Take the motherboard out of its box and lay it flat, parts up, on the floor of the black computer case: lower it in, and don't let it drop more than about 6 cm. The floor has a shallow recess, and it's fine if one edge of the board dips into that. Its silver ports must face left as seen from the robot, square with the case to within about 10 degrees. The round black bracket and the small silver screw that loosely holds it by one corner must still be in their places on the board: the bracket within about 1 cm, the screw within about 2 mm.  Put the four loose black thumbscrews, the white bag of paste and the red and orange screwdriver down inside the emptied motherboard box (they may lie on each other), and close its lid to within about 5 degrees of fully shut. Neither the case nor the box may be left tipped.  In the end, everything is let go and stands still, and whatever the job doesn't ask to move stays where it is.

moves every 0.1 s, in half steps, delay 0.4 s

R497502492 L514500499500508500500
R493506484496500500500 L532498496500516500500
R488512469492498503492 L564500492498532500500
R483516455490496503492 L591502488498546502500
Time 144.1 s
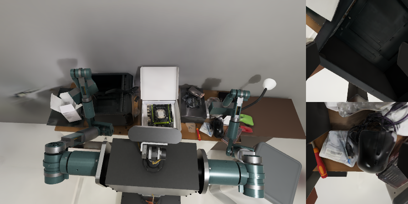C559 R613780387500600499600500495080e618763324 L403753401500600502576499565080e421750354

R476524437486496501486 L613502485498558502492e523508487
R471530428484494501487 L625502484498566502492e519506489
R454538439490492501483e495520454 L627502484500570502492
R441542452494492500486e487520455 L627504482498570502494
R432544468498490500486 L629502480498570502493
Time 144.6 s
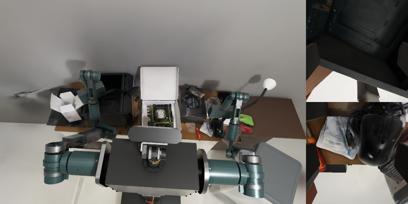C559 R610784376500600490600500498065e617766318 L426754399501600502596499529075e427751351

R421544487502488502489 L627502482498570502494e509486513
R431536492502490502490 L625504482498570502493e500480524
R443530494502494502492 L621506484500568504494
R462518494502496502494e499502490 L621522482500566504493
R476510496e510500497 L617536483500566504494e502474526
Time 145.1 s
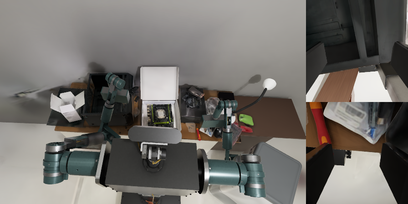C559 R595794368502599489600499507042e614770310 L458755394502600500595498469065e434750350

R490506497 L607558483498562502492e486478531
R494502496 L595574486500558504494
R496500496 L585586485500556504493
R496500498 L579592485500554504494e503484514
R496500498 L571586487500548504493e509480513
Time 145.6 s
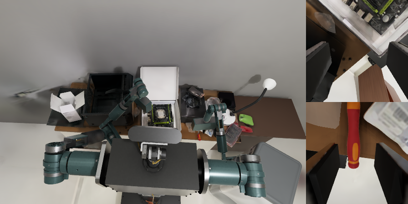C559 R587799367501600491599500510034e611771307 L492763391502600500559498419053e436745355

R496498498e514496505 L559578490502544506495
Re518494507 L540554491500530504500
L524530494500516502500
L508514499500508502500
hold
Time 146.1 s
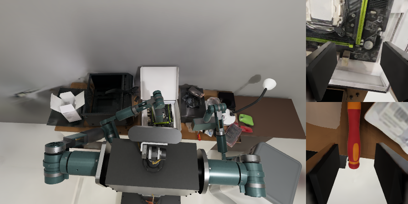C559 R586799367501600490600500510033e612771307 L514786387501600500513500401044e438742358

L496500500
L496502500
L496502500
hold
hold
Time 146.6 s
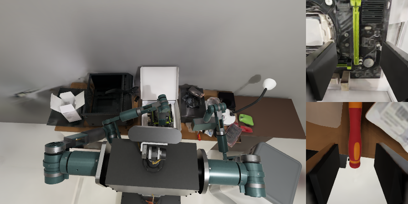C559 R586799367501600490600500510033e613771307 L518789387501600500505499400044e440740357

R498510494500502498500 L498514500500500502492
R497522490500504498500 L498528500500500500492
R497542488 L498548500500500500485
R499556488498502500500 L496566500500498502486
R501544490 L496554500500498502492
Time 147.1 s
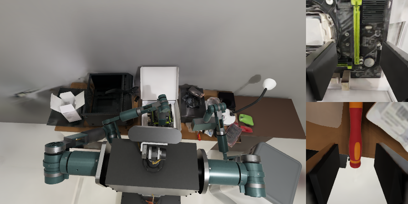C559 R586799367501600491600500509033e613771306 L517790387500600500505500400039e440741357

R502530494e519500487 L498536500500500500495e505520478
R500514498500500500474e518498495 L500516498500500500478e507516482
R502502498500500500474 L500506494498500500479
R502502500500502500489 L500502498500500500493
R502502500500500500489 L500500500500500500493
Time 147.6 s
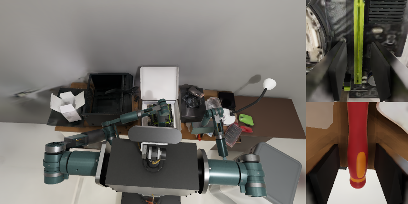C559 R586810365501599490600500507033e614772301 L517803388500600501506501400022e439744355

R502500498500500500490 L500500500500500500493
R502500500
hold
hold
hold
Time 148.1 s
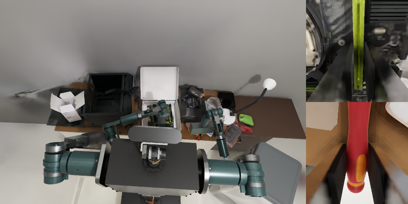C559 R585810365500600491600501508019e615772301 L517803387500600500506500400009e440745353

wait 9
R496488494494500498490 L498488500
R487472491488500499490 L498476500
R471434490482496501490 L496450500
R461404488476492504490 L492426503
R462386498486476505490 L486408501
R466376506498462506490 L480396499
R444406526506444506490 L462390498498502498493
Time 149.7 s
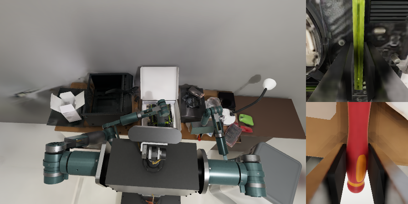C559 R582801361502597478600501509018e612769310 L516797386499600499506499400009e440744355

R418440535508430507490 L446384495496504498493
R404474540508420507490e476450572 L435388494496504498493
R395496547510414505490e476450566 L430386494496504498493e466466540
R397502545510416503490 L412408496494502498493e449470543
R396502543510414505490 L394424503492502499493
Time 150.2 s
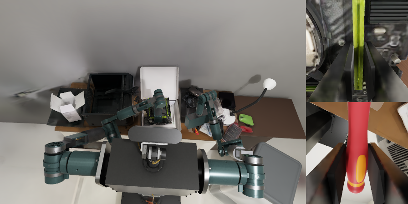C559 R569778365506597478587505548018e605760329 L507771385499600497505497400009e437739359

R400510542510420505490 L378454504490500501493
R406518542508426503490 L374476504488500499493e413510516
R438550526504450502490 L370488504486500499493e403510512
R467580514502476502490 L364492509486500501493
R488590505500490500490 L366494506486498501493
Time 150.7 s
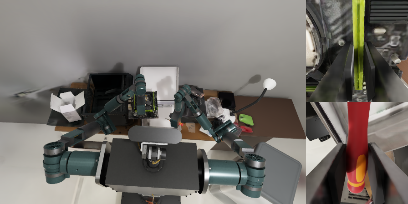C559 R538780379512599496518501598018e597750343 L478748384500599488502488401009e423736366

R500590498 L368494504488498499493
R502570496 L372494506488498499493
R502546496 L376494506486498499493
R502522498500500500517 L401502512482498499493
R500506498500500500517 L423506517478500499493e430478500
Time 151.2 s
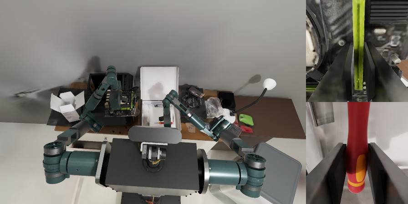C559 R530798382510599501500499600018e594749343 L445746385500597476502476403009e403739366

R500484500500500500506 L458520529474500500493e448468509
R500466500 L480530539470498502493
R500430502 L495548546474500500493
R500398502 L497562552482500499493
R520402501502502502500 L497570552490500501493
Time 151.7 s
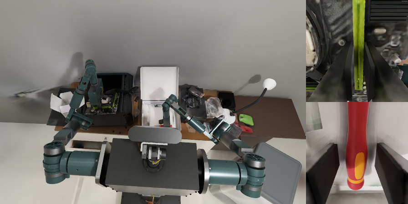C559 R531803381511599500500500600035e595750342 L421748389501591458503458409009e387737365

R542412497502506502500 L497570552
R582450493500512502500 L496576538506500502493
R616484489500516502500 L498582524514500501493
R629508484502518504505 L499588512522500501493
R633522486502520504505 L496588504528500502493
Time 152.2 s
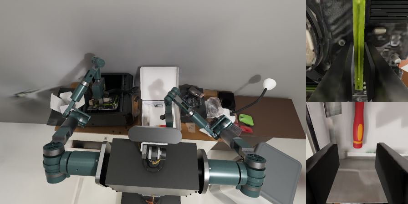C559 R535781380511599500501500600035e599747344 L421765403502584445502445416009e385733367

R629544482500522506500 L496584504536502502493
R623562482501524508500 L498582506544502501493e461566428
R621572480501524510500 L496574504542500501493e465562426
R615574481503522510500 L498566500538500502493
R602564494503516512500 L498548498524502500493
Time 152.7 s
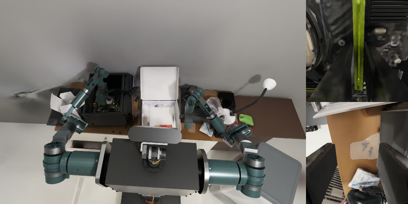C559 R567783377505600500518499598039e624751334 L421788407501595468502468405009e379741360

R589550506503510514500 L498530494508502499493
R561530514503506512500 L500512500504500500514
R541518517503502508500 L500504500502500500512
R519508511e522486493
R508502501e514488499
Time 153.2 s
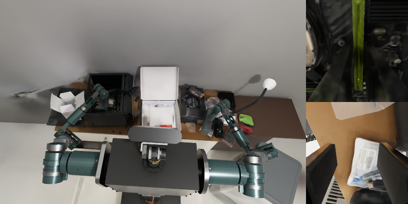C559 R596800376492600503535500594039e649754312 L420802409500600497502497400013e372752346

hold
hold
hold
R500516498 L500482502
R500532498 L500466504
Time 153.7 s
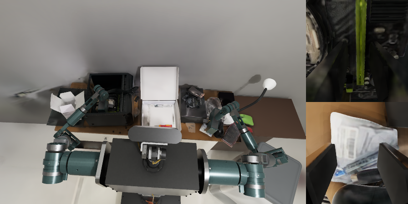C559 R600801378489599505534499594039e654752307 L420802409500600498502498400021e371752345

R498532496 L503430508498500500500
R500526498 L505398510
R497516486 L511378511
R496510474 L514370507
R491506458500486500500 L522374501502494500500
R486502445500472500500e531478480 L528380496502488500500e557468548
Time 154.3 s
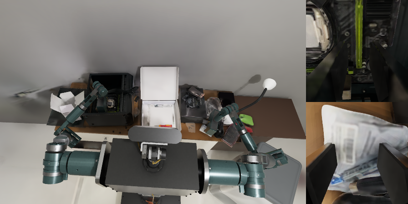C559 R600807378489599505535499594039e655752304 L420788410500600496502496400021e373748350

R481502457498456500500e524476500 L553420479502462500500e580500527
R480502475498442500500 L578458461504438500500
R477498491500442500500 L589486450502428500500
R476500496500444500500 L589500444502422500500
R484492499500466500500 L587506444502420500500
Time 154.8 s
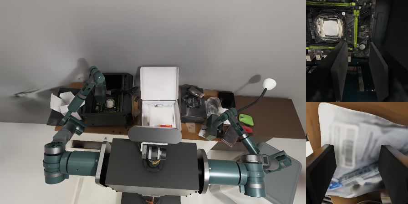C559 R597808368488599503515499599039e658750302 L427757408500600497519497402021e386742361

R496486498500488500500 L587506444502420500500
R494482500502490498513 L591504444502420500500
R492480499502488494513 L589506442500420500500
R488484499502486494519e500488524 L571520443508422501500
R486490499504486496515e500486524 L556534442514422503500e535534446
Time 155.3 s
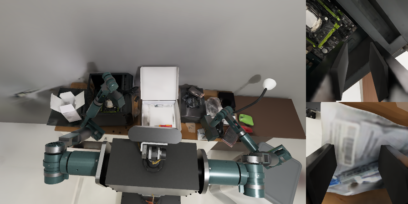C559 R592807366489599497476500597044e658748308 L452757392500600499587500451021e414751354

R488492499504486494516 L525556444525426508500e490548441
R490492499502486494513 L495574450535430516500
R492494501502492498500 L477588451537432518504
L465592454539434520500
Re508486507 L457596459535446520500
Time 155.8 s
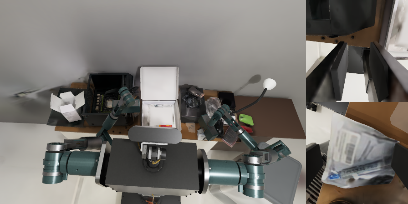C559 R590804365495600498465500594077e657746312 L466764380494599511598504519021e428759341

Re511484509 L452596465533456518500
L445584485519492511500e432534412
L442574500502526504500
L450552505500522502500
L464532504498516502500e453508455
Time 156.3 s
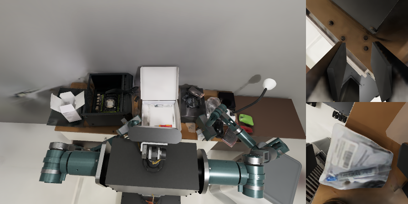C559 R588803365495600499460500592080e657745314 L456787370465587534569500572025e415772322

Re508486507 L482514503500508500500e485506461
Re506488508 L494506496
hold
hold
hold
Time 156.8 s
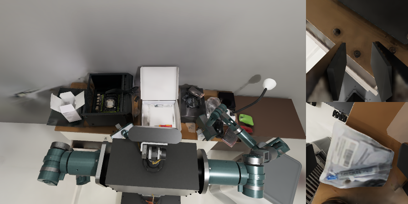C559 R588803365495600499461499592080e657745314 L445800370469586541580500560025e400776309

hold
hold
hold
hold
R500518498498504500500 L500508502
R502534494 L500518504
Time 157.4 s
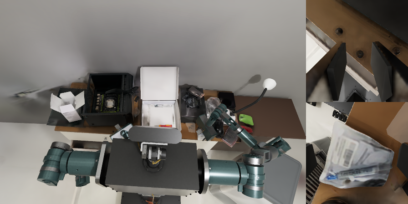C559 R588803365495600499460499592080e658744314 L445800370469586541580500560025e400776306

R500536494500502500500 L496532506e511506457
R498536496 L495544510e515506445
R498522496500500500468 L496538500
R500506498500500500468e508490505 L496520500
R500500500498500500477e508488507 L498510502500500502476e513502477
R502500498498500500477 L500502500500500500476e515502479
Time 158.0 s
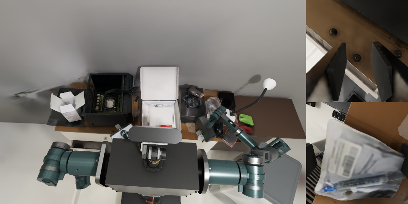C559 R589810365496600499464500593080e658744313 L445806373470586542580499560025e401777302

R500502498500500500477 L502502496498500500491
L500500500500500500491
L500500500500500500491
hold
hold
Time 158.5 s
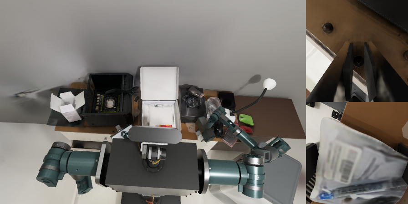C559 R588810365495600499464499593072e658744313 L445808373469586542580500560010e404777297

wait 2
L508486496
L517474489498500498491
L549452487494502492491e570498496
L575432489490504493491e603494508
L600434504487502491491
Re508486507 L620438522487504487491
Re511484509 L626446528485508487491
L626454532485510487491
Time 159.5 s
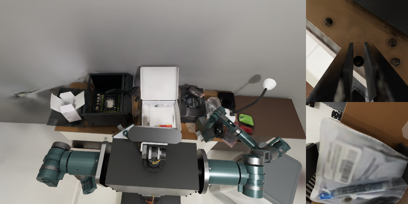C559 R588810365495600499464499593072e659743314 L456798370473589536581501559010e418775302

L618480533485516489491e526456629
L607502539488524493491e508456620
R498488498498500498490 L566538528492516495491
R494474498496500496490 L529568516498508496491
R482446503494500492490 L510562503
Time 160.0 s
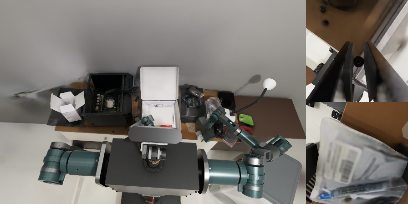C559 R588810365495600499464499593072e659742316 L490789376487596523588501548010e437768317

R472420506491502489490e462488571 L500546498e480506505
R449402521495504490490e441486588 L498522500498500502517e487500513
R434392532499504490490 L496504502500500502517
R410406542505506492490 L500484500500500500507
R397420545508508494490 L500472498
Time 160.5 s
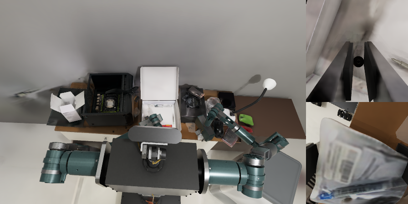C559 R584797364503600492466509593072e650741326 L496802379490597521590500543015e436765327

R382450542508506499490 L496446500502498500500
R371476544510506505490 L490424499502496500500
R373492546508506505490 L461440488508488503500e487498515
R375496552508506505490 L433464480512482505500e464514502
R386498565505504510490 L404492478515482509500
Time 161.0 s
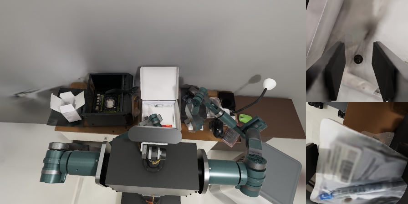C559 R562778374508600495473507596072e628738345 L495797379489597521590501543027e434765328

R393500579499500512490 L386514475517480511500
R414514572499498510490 L384532473517484513500
R436530562499500508490 L384538477517486515500e416538435
R460556537 L385540483517488515500e419534425
R483582515498500502490 L383542485515488515500
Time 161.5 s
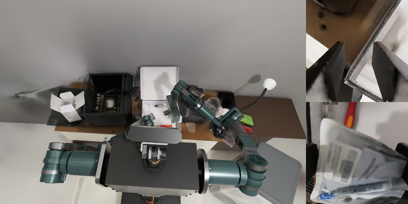C559 R529778394500600500478500597072e602735354 L472789374478592531581500558027e423769325

R494586502 L391534495513490513500
R500584498498500502490 L404526504511492511500e432508442
R502562496e497528480 L432516506508494507500e468508438
R502540496e495520484 L460512499504496504500
R498518498500500500514 L484506499
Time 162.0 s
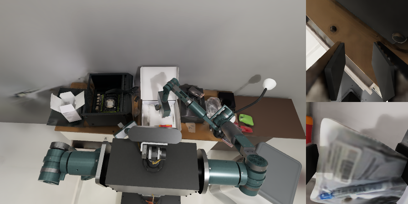C559 R521794401496600500477499597072e593735354 L445797371463583541575501566027e404775313

R498504498500500500507 L496500500e503502488
L498500500e507502490
hold
hold
hold
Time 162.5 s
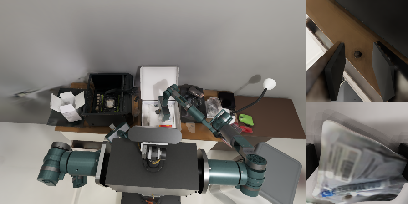C559 R521803401495600499477500597081e592739351 L435800373458580544573500569027e396776305

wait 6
R504486500 L498508502
R506472500 L496516504
R512440501 L492530506e511504459
R518412501 L491544511e513504449
R518404503 L492536503
R518402503 L492522503
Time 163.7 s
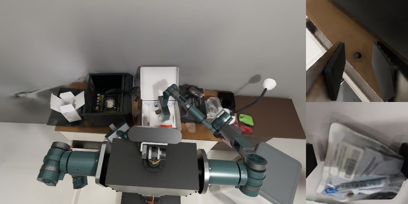C559 R521799400495600499476500597080e593738352 L434802374459580544573499568027e396776302

R514430503 L498510502498500500474e516502475
R508460503 L500502500498500500474e524502470
R502482502 L502502496500500500491
R500496502 L500500498500500500491
L500500500500500500491
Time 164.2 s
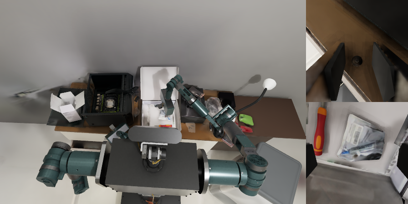C559 R525777400495600499476500597080e596733356 L433808375459580543573500569010e397777296

hold
R508498501498506504500 L509492491
R516494505499510508500 L521482483
R533488514499520516487 L550464471498500498491e561502480
R545484519498530524487 L576448461496502496491e589498480
R556482523496538528485 L603446481489508489491
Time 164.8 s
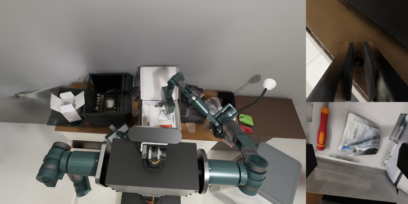C559 R526775401494600499478500598080e599732356 L433808374458580544573500569010e403777293

R562480524494542530488 L621448508483512483491
R566480526494542532485 L624448526481514483491
R566480526496542532487 L626450532479514481491
R560482534494542530485 L625460540479516481491
R557484542494542530488 L623468546481520483491e524458655
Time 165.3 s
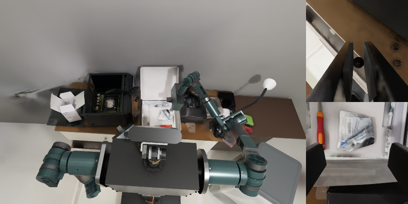C559 R539769406468595502511502599055e613740349 L458795370468587537577501563010e423774300

R546484555494540534485 L606486557487522489491
R538488566494540534488e496528474 L592504564490522493491
R525490583492540535487e475520490 L559542542492514495491e490474567
R514492597492538535489 L525570522498508498491
R505490606492536537488 L506562508
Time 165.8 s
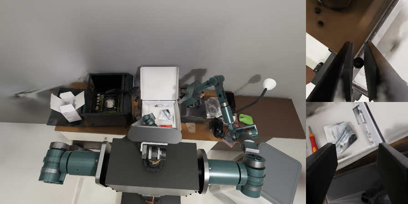C559 R553764418442580516546516588029e621748341 L491789380487596523588500547010e438766321

R503490612490536537491 L498544502
R501496608492534535493 L496522500500498500517e485500511
R500500600494532532495 L498504498500498500517e489496515
R493520581494522524495 L498482502500500502507
R486540565495512516500 L500466502
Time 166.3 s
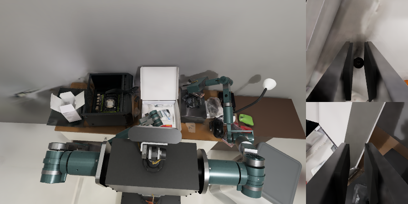C559 R557762446428560535564541565009e615750342 L497802385490597521590500543015e436763332

R483544545499506510500 L494442496502498500500
R480540531498502506500 L483420491504496502500
R465526518 L452444471510490503500
R452516507 L421472453514482505500e451530479
R460508503 L399512454529506510500e408554442
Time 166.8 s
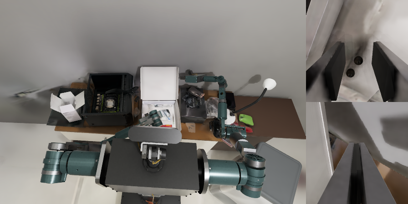C559 R555769464424548544565554553000e606746347 L495796384489597521590501544027e433763332

R474506502 L388542465543532515500
R486502501 L400560466541544517500
R494500498 L414566467537550518500
L438552476527538514500e380508371
L465538478513522509500
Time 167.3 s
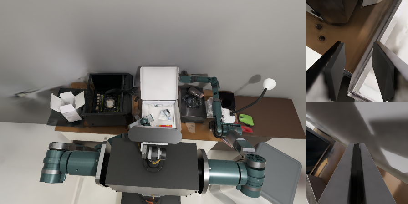C559 R546773467424547544565556552000e601744349 L471791377484585550593496536027e417770317

L484516493506510504500
L494504496e495498484
Le505500486
hold
hold
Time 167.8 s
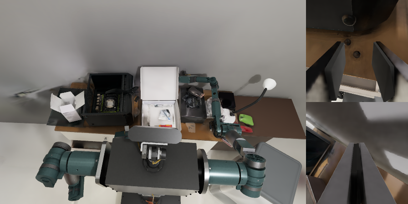C559 R546773467424547544565556552000e601744349 L460800373492573568599501511027e396777289

hold
L500508504
L501516508
L499530516e518498463
L499542520e523498452
L497538510
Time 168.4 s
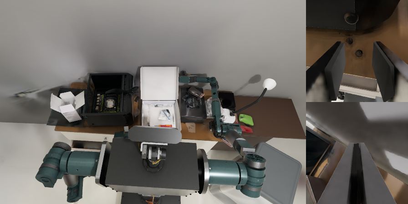C559 R546773467424547544565556552000e601744349 L460800373492573568599500511027e395776287

L497522508
L498508504500500500474e516498475
L498502500500500500474e516498475
L500504496498498500492
L500500500500498500492
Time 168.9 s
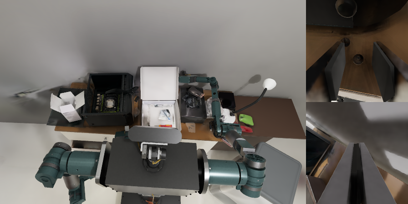C559 R546773467424547544565556552000e601744349 L460808377492573568599500511019e398776281

L500500500500500500492
hold
hold
hold
hold
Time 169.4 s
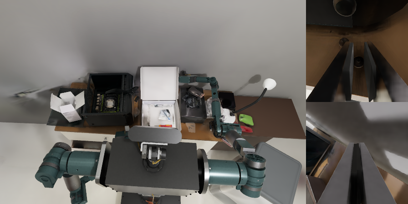C559 R546773467424547544565556552000e601744349 L460808377492573568599500511010e402776279

L503490492494500498492
L507480482488500497492
L527454476475490492492e597496486
L544432471465478488492e653492504
L570424496465454486492
L588422524467438488491
L606434555473458488491e560464755
L600448586482482493492e514442754
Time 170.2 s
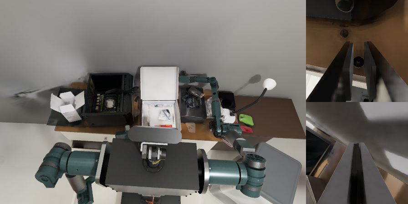C559 R546773467424547544565556552000e601744349 L464801371490585551598499520010e414774287

L584480589488500495492
L569506584492514497492
L543544547494512496492
L518568527
L504560508e473502516
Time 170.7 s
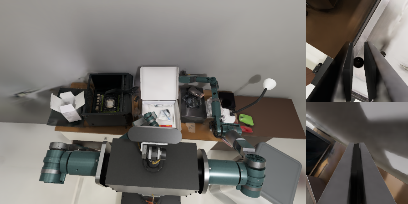C559 R546773467424547544565556552000e601744349 L490788384487596524588500548010e437765324

L500540500e473500520
L496518504500502502518
L498506500500502500517
L500500500500500500506
hold
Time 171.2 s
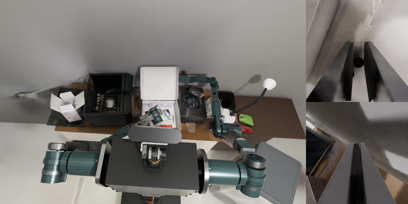C559 R546773467424547544565556552000e601744349 L497802391490597521590500544010e435761335

hold
hold
L500482500
L500464500
L494438494502498500500
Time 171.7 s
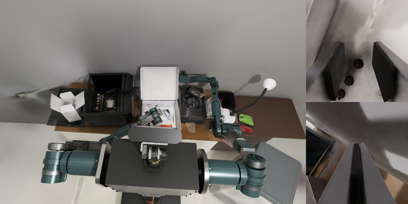C559 R546773467424547544565556552000e601744349 L497802391490597521590500543028e435761337

L483420485504496502500
L453444455508488503500
L425476431512482505500e452536469
L411512427528508506500e408562434
L404534436543534509500
L415552451547550511500
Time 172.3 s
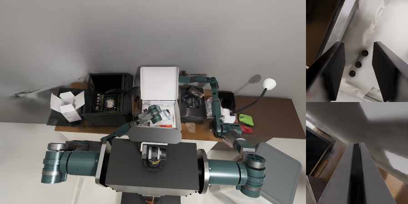C559 R546773467424547544565556552000e601744349 L489787384486596525587500549028e430764327

L419568459553560515500e341538240
L420564471561544520500e305494328
L421550491569524520500
L444536496553514517500
L460524501537506512500e448480467
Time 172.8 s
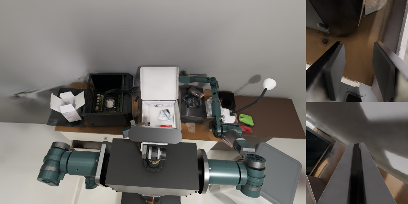C559 R546773467424547544565556552000e601744349 L467795374496571571599493513028e404775297

L484510503520502505500e490490465
L492510497
hold
hold
hold
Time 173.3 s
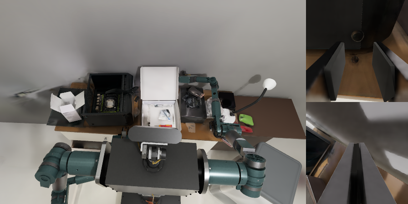C559 R546773467424547544565556552000e601744349 L456802374498540592600501502028e378772280

L500506506
L501510514
L500520526e522502475
L500526536e532502468
L496526524
L497516516
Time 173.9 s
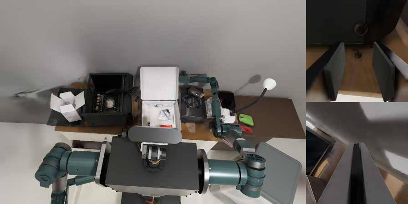C559 R546773467424547544565556552000e601744349 L456803377498539592600500502028e379772277

L501506508498500500473e515500485
L500500502500500500473e513500481
L498502498500498500491
L500500500500498500491
L500500500500500500491
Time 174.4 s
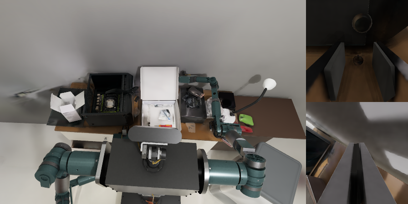C559 R546773467424547544565556552000e601744349 L456807382498539592600501502010e383772275

hold
hold
hold
hold
L505494490490500497491
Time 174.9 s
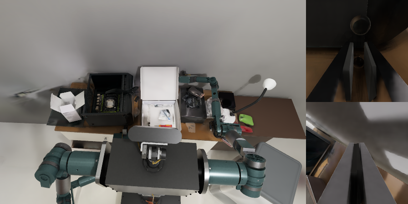C559 R546773467424547544565556552000e601744349 L456807382497539592600500503010e387772271

L511486481482500495491
L528468464461494490491e582498441
L541452451443488486491e644498431
L556444470441468482491
L570436496443450482491
L585434521445446481491
L590438536447448483491e569500828
L591442582465474492491e518468813
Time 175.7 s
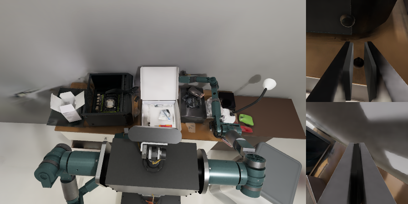C559 R546773467424547544565556552000e601744349 L462800372491573568598497517010e408771274

L587456609476492496491e512428756
L573486604488506495491
L556504595496512496491
L535544554496508498491e486472559
L516568527498504500491e476494528
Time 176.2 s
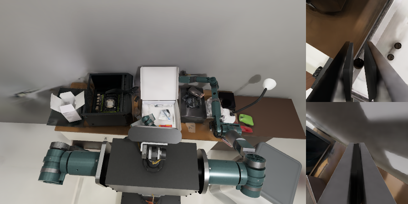C559 R546773467424547544565556552000e601744349 L488788383487596524587500549010e437767319

L503558510
L498538502
L498520500500500500517
L498506498500500500517e490500507
L500500500500500500507e493498508
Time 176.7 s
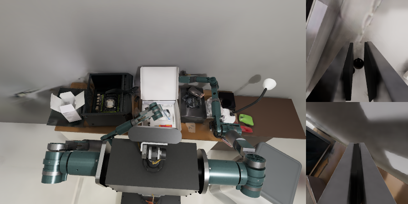C559 R546773467424547544565556552000e601744349 L497801396490597521590500543010e436758340

hold
hold
hold
hold
hold
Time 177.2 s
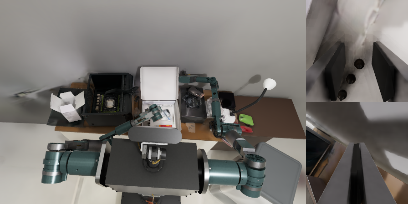C559 R546773467424547544565556552000e601744349 L497803396490597521590500543027e435758340

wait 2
L500484500
L500468500
R499488490504492498500 L494442492
R499476480506486498500 L489420485502496500500e499486520
R495454460512472493500 L465442454508490501500e482508499
R494436440515458491500 L441472428512486505500
R493432424519452489500 L418496413513482509500
R492442412523452487500 L406508414515482509500
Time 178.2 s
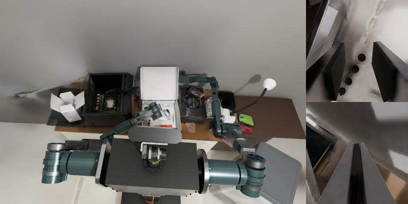C559 R544770463421547538560553560000e602743350 L494789393489597522589499546027e432760339

R492458404527454482500 L389522427519486513512
R492474400527456480500 L382530445521488517512e446562371
R489492396527460478500 L387534455517488515512
R491506396525466476500 L397538460515490513509
R493526394522470473500 L424526477513494511505e453520417
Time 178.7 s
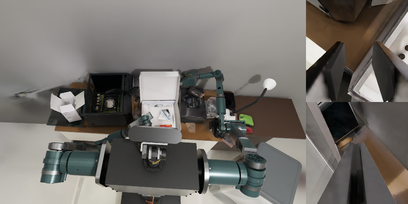C559 R542755442416552514535533588000e608742350 L472788376477591534581499559036e422768328

R494538400520474471500e511538459 L455518481504496508500
R494556406514480467500e506534462 L479508489
R491568414512484465500 L494502496e514502463
R491578426508488465500 Le525502454
R494588436504492466500 L500504496
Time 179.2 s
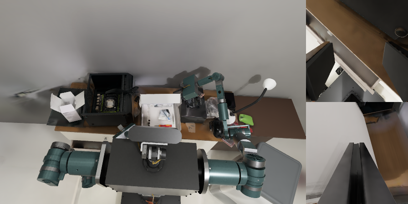C559 R539760412431572501507506600000e614749342 L448795367463582543576500565050e410777303

R495592450502494470500
R496594464500498474500 Le516500473
R497568478499500482500 Le524500462
R497544488499500488500 L500502496
R498520496
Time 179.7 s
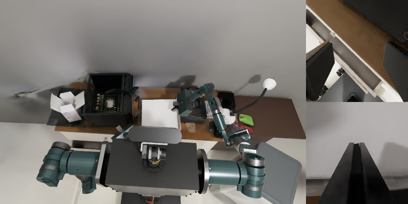C559 R538780396455589501499499600000e615755335 L448795367463582543576500565050e411777297

R498504498
hold
hold
hold
hold
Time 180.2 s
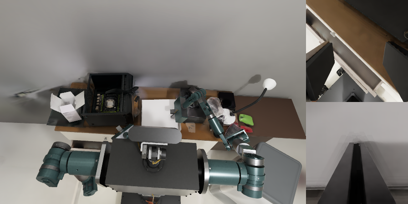C559 R538791393465594501499499600000e615757333 L447795367463582543576500565050e413777295

R502488500500500500514
R504476500500500500509
R506466500500500500511
R508458499500500500510
R508454501500500500516
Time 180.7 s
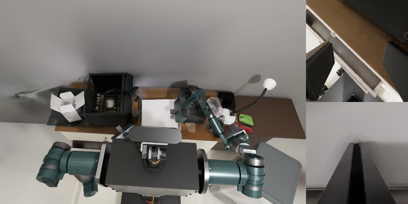C559 R539791393465594500499500600009e615756333 L447795367463582543576500565050e413777294

R506456502500500500513
R506464502500500500511
R504470502500500500508
R502484502
R500496502
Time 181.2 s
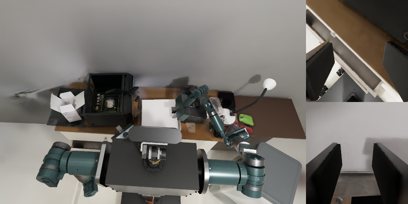C559 R540780392465594500499500600033e615754337 L447795367463582543576500565050e413777294

hold
hold
hold
hold
hold
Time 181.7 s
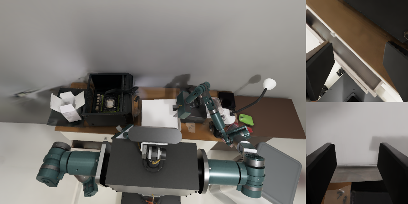C559 R541776393465594500499500600040e615752339 L447795367463582543576500565050e413777294

hold
hold
hold
hold
hold
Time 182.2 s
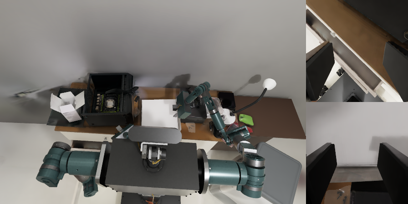C559 R541776393465594500499500600040e615752339 L447795367463582543576500565050e413777294

hold
hold
hold
hold
hold
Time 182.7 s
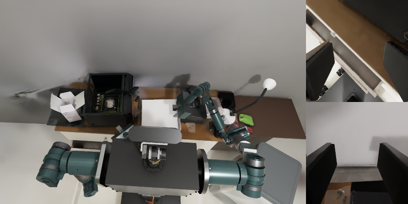C559 R541776393465594500499500600040e615752339 L447795367463582543576500565050e413777294

done
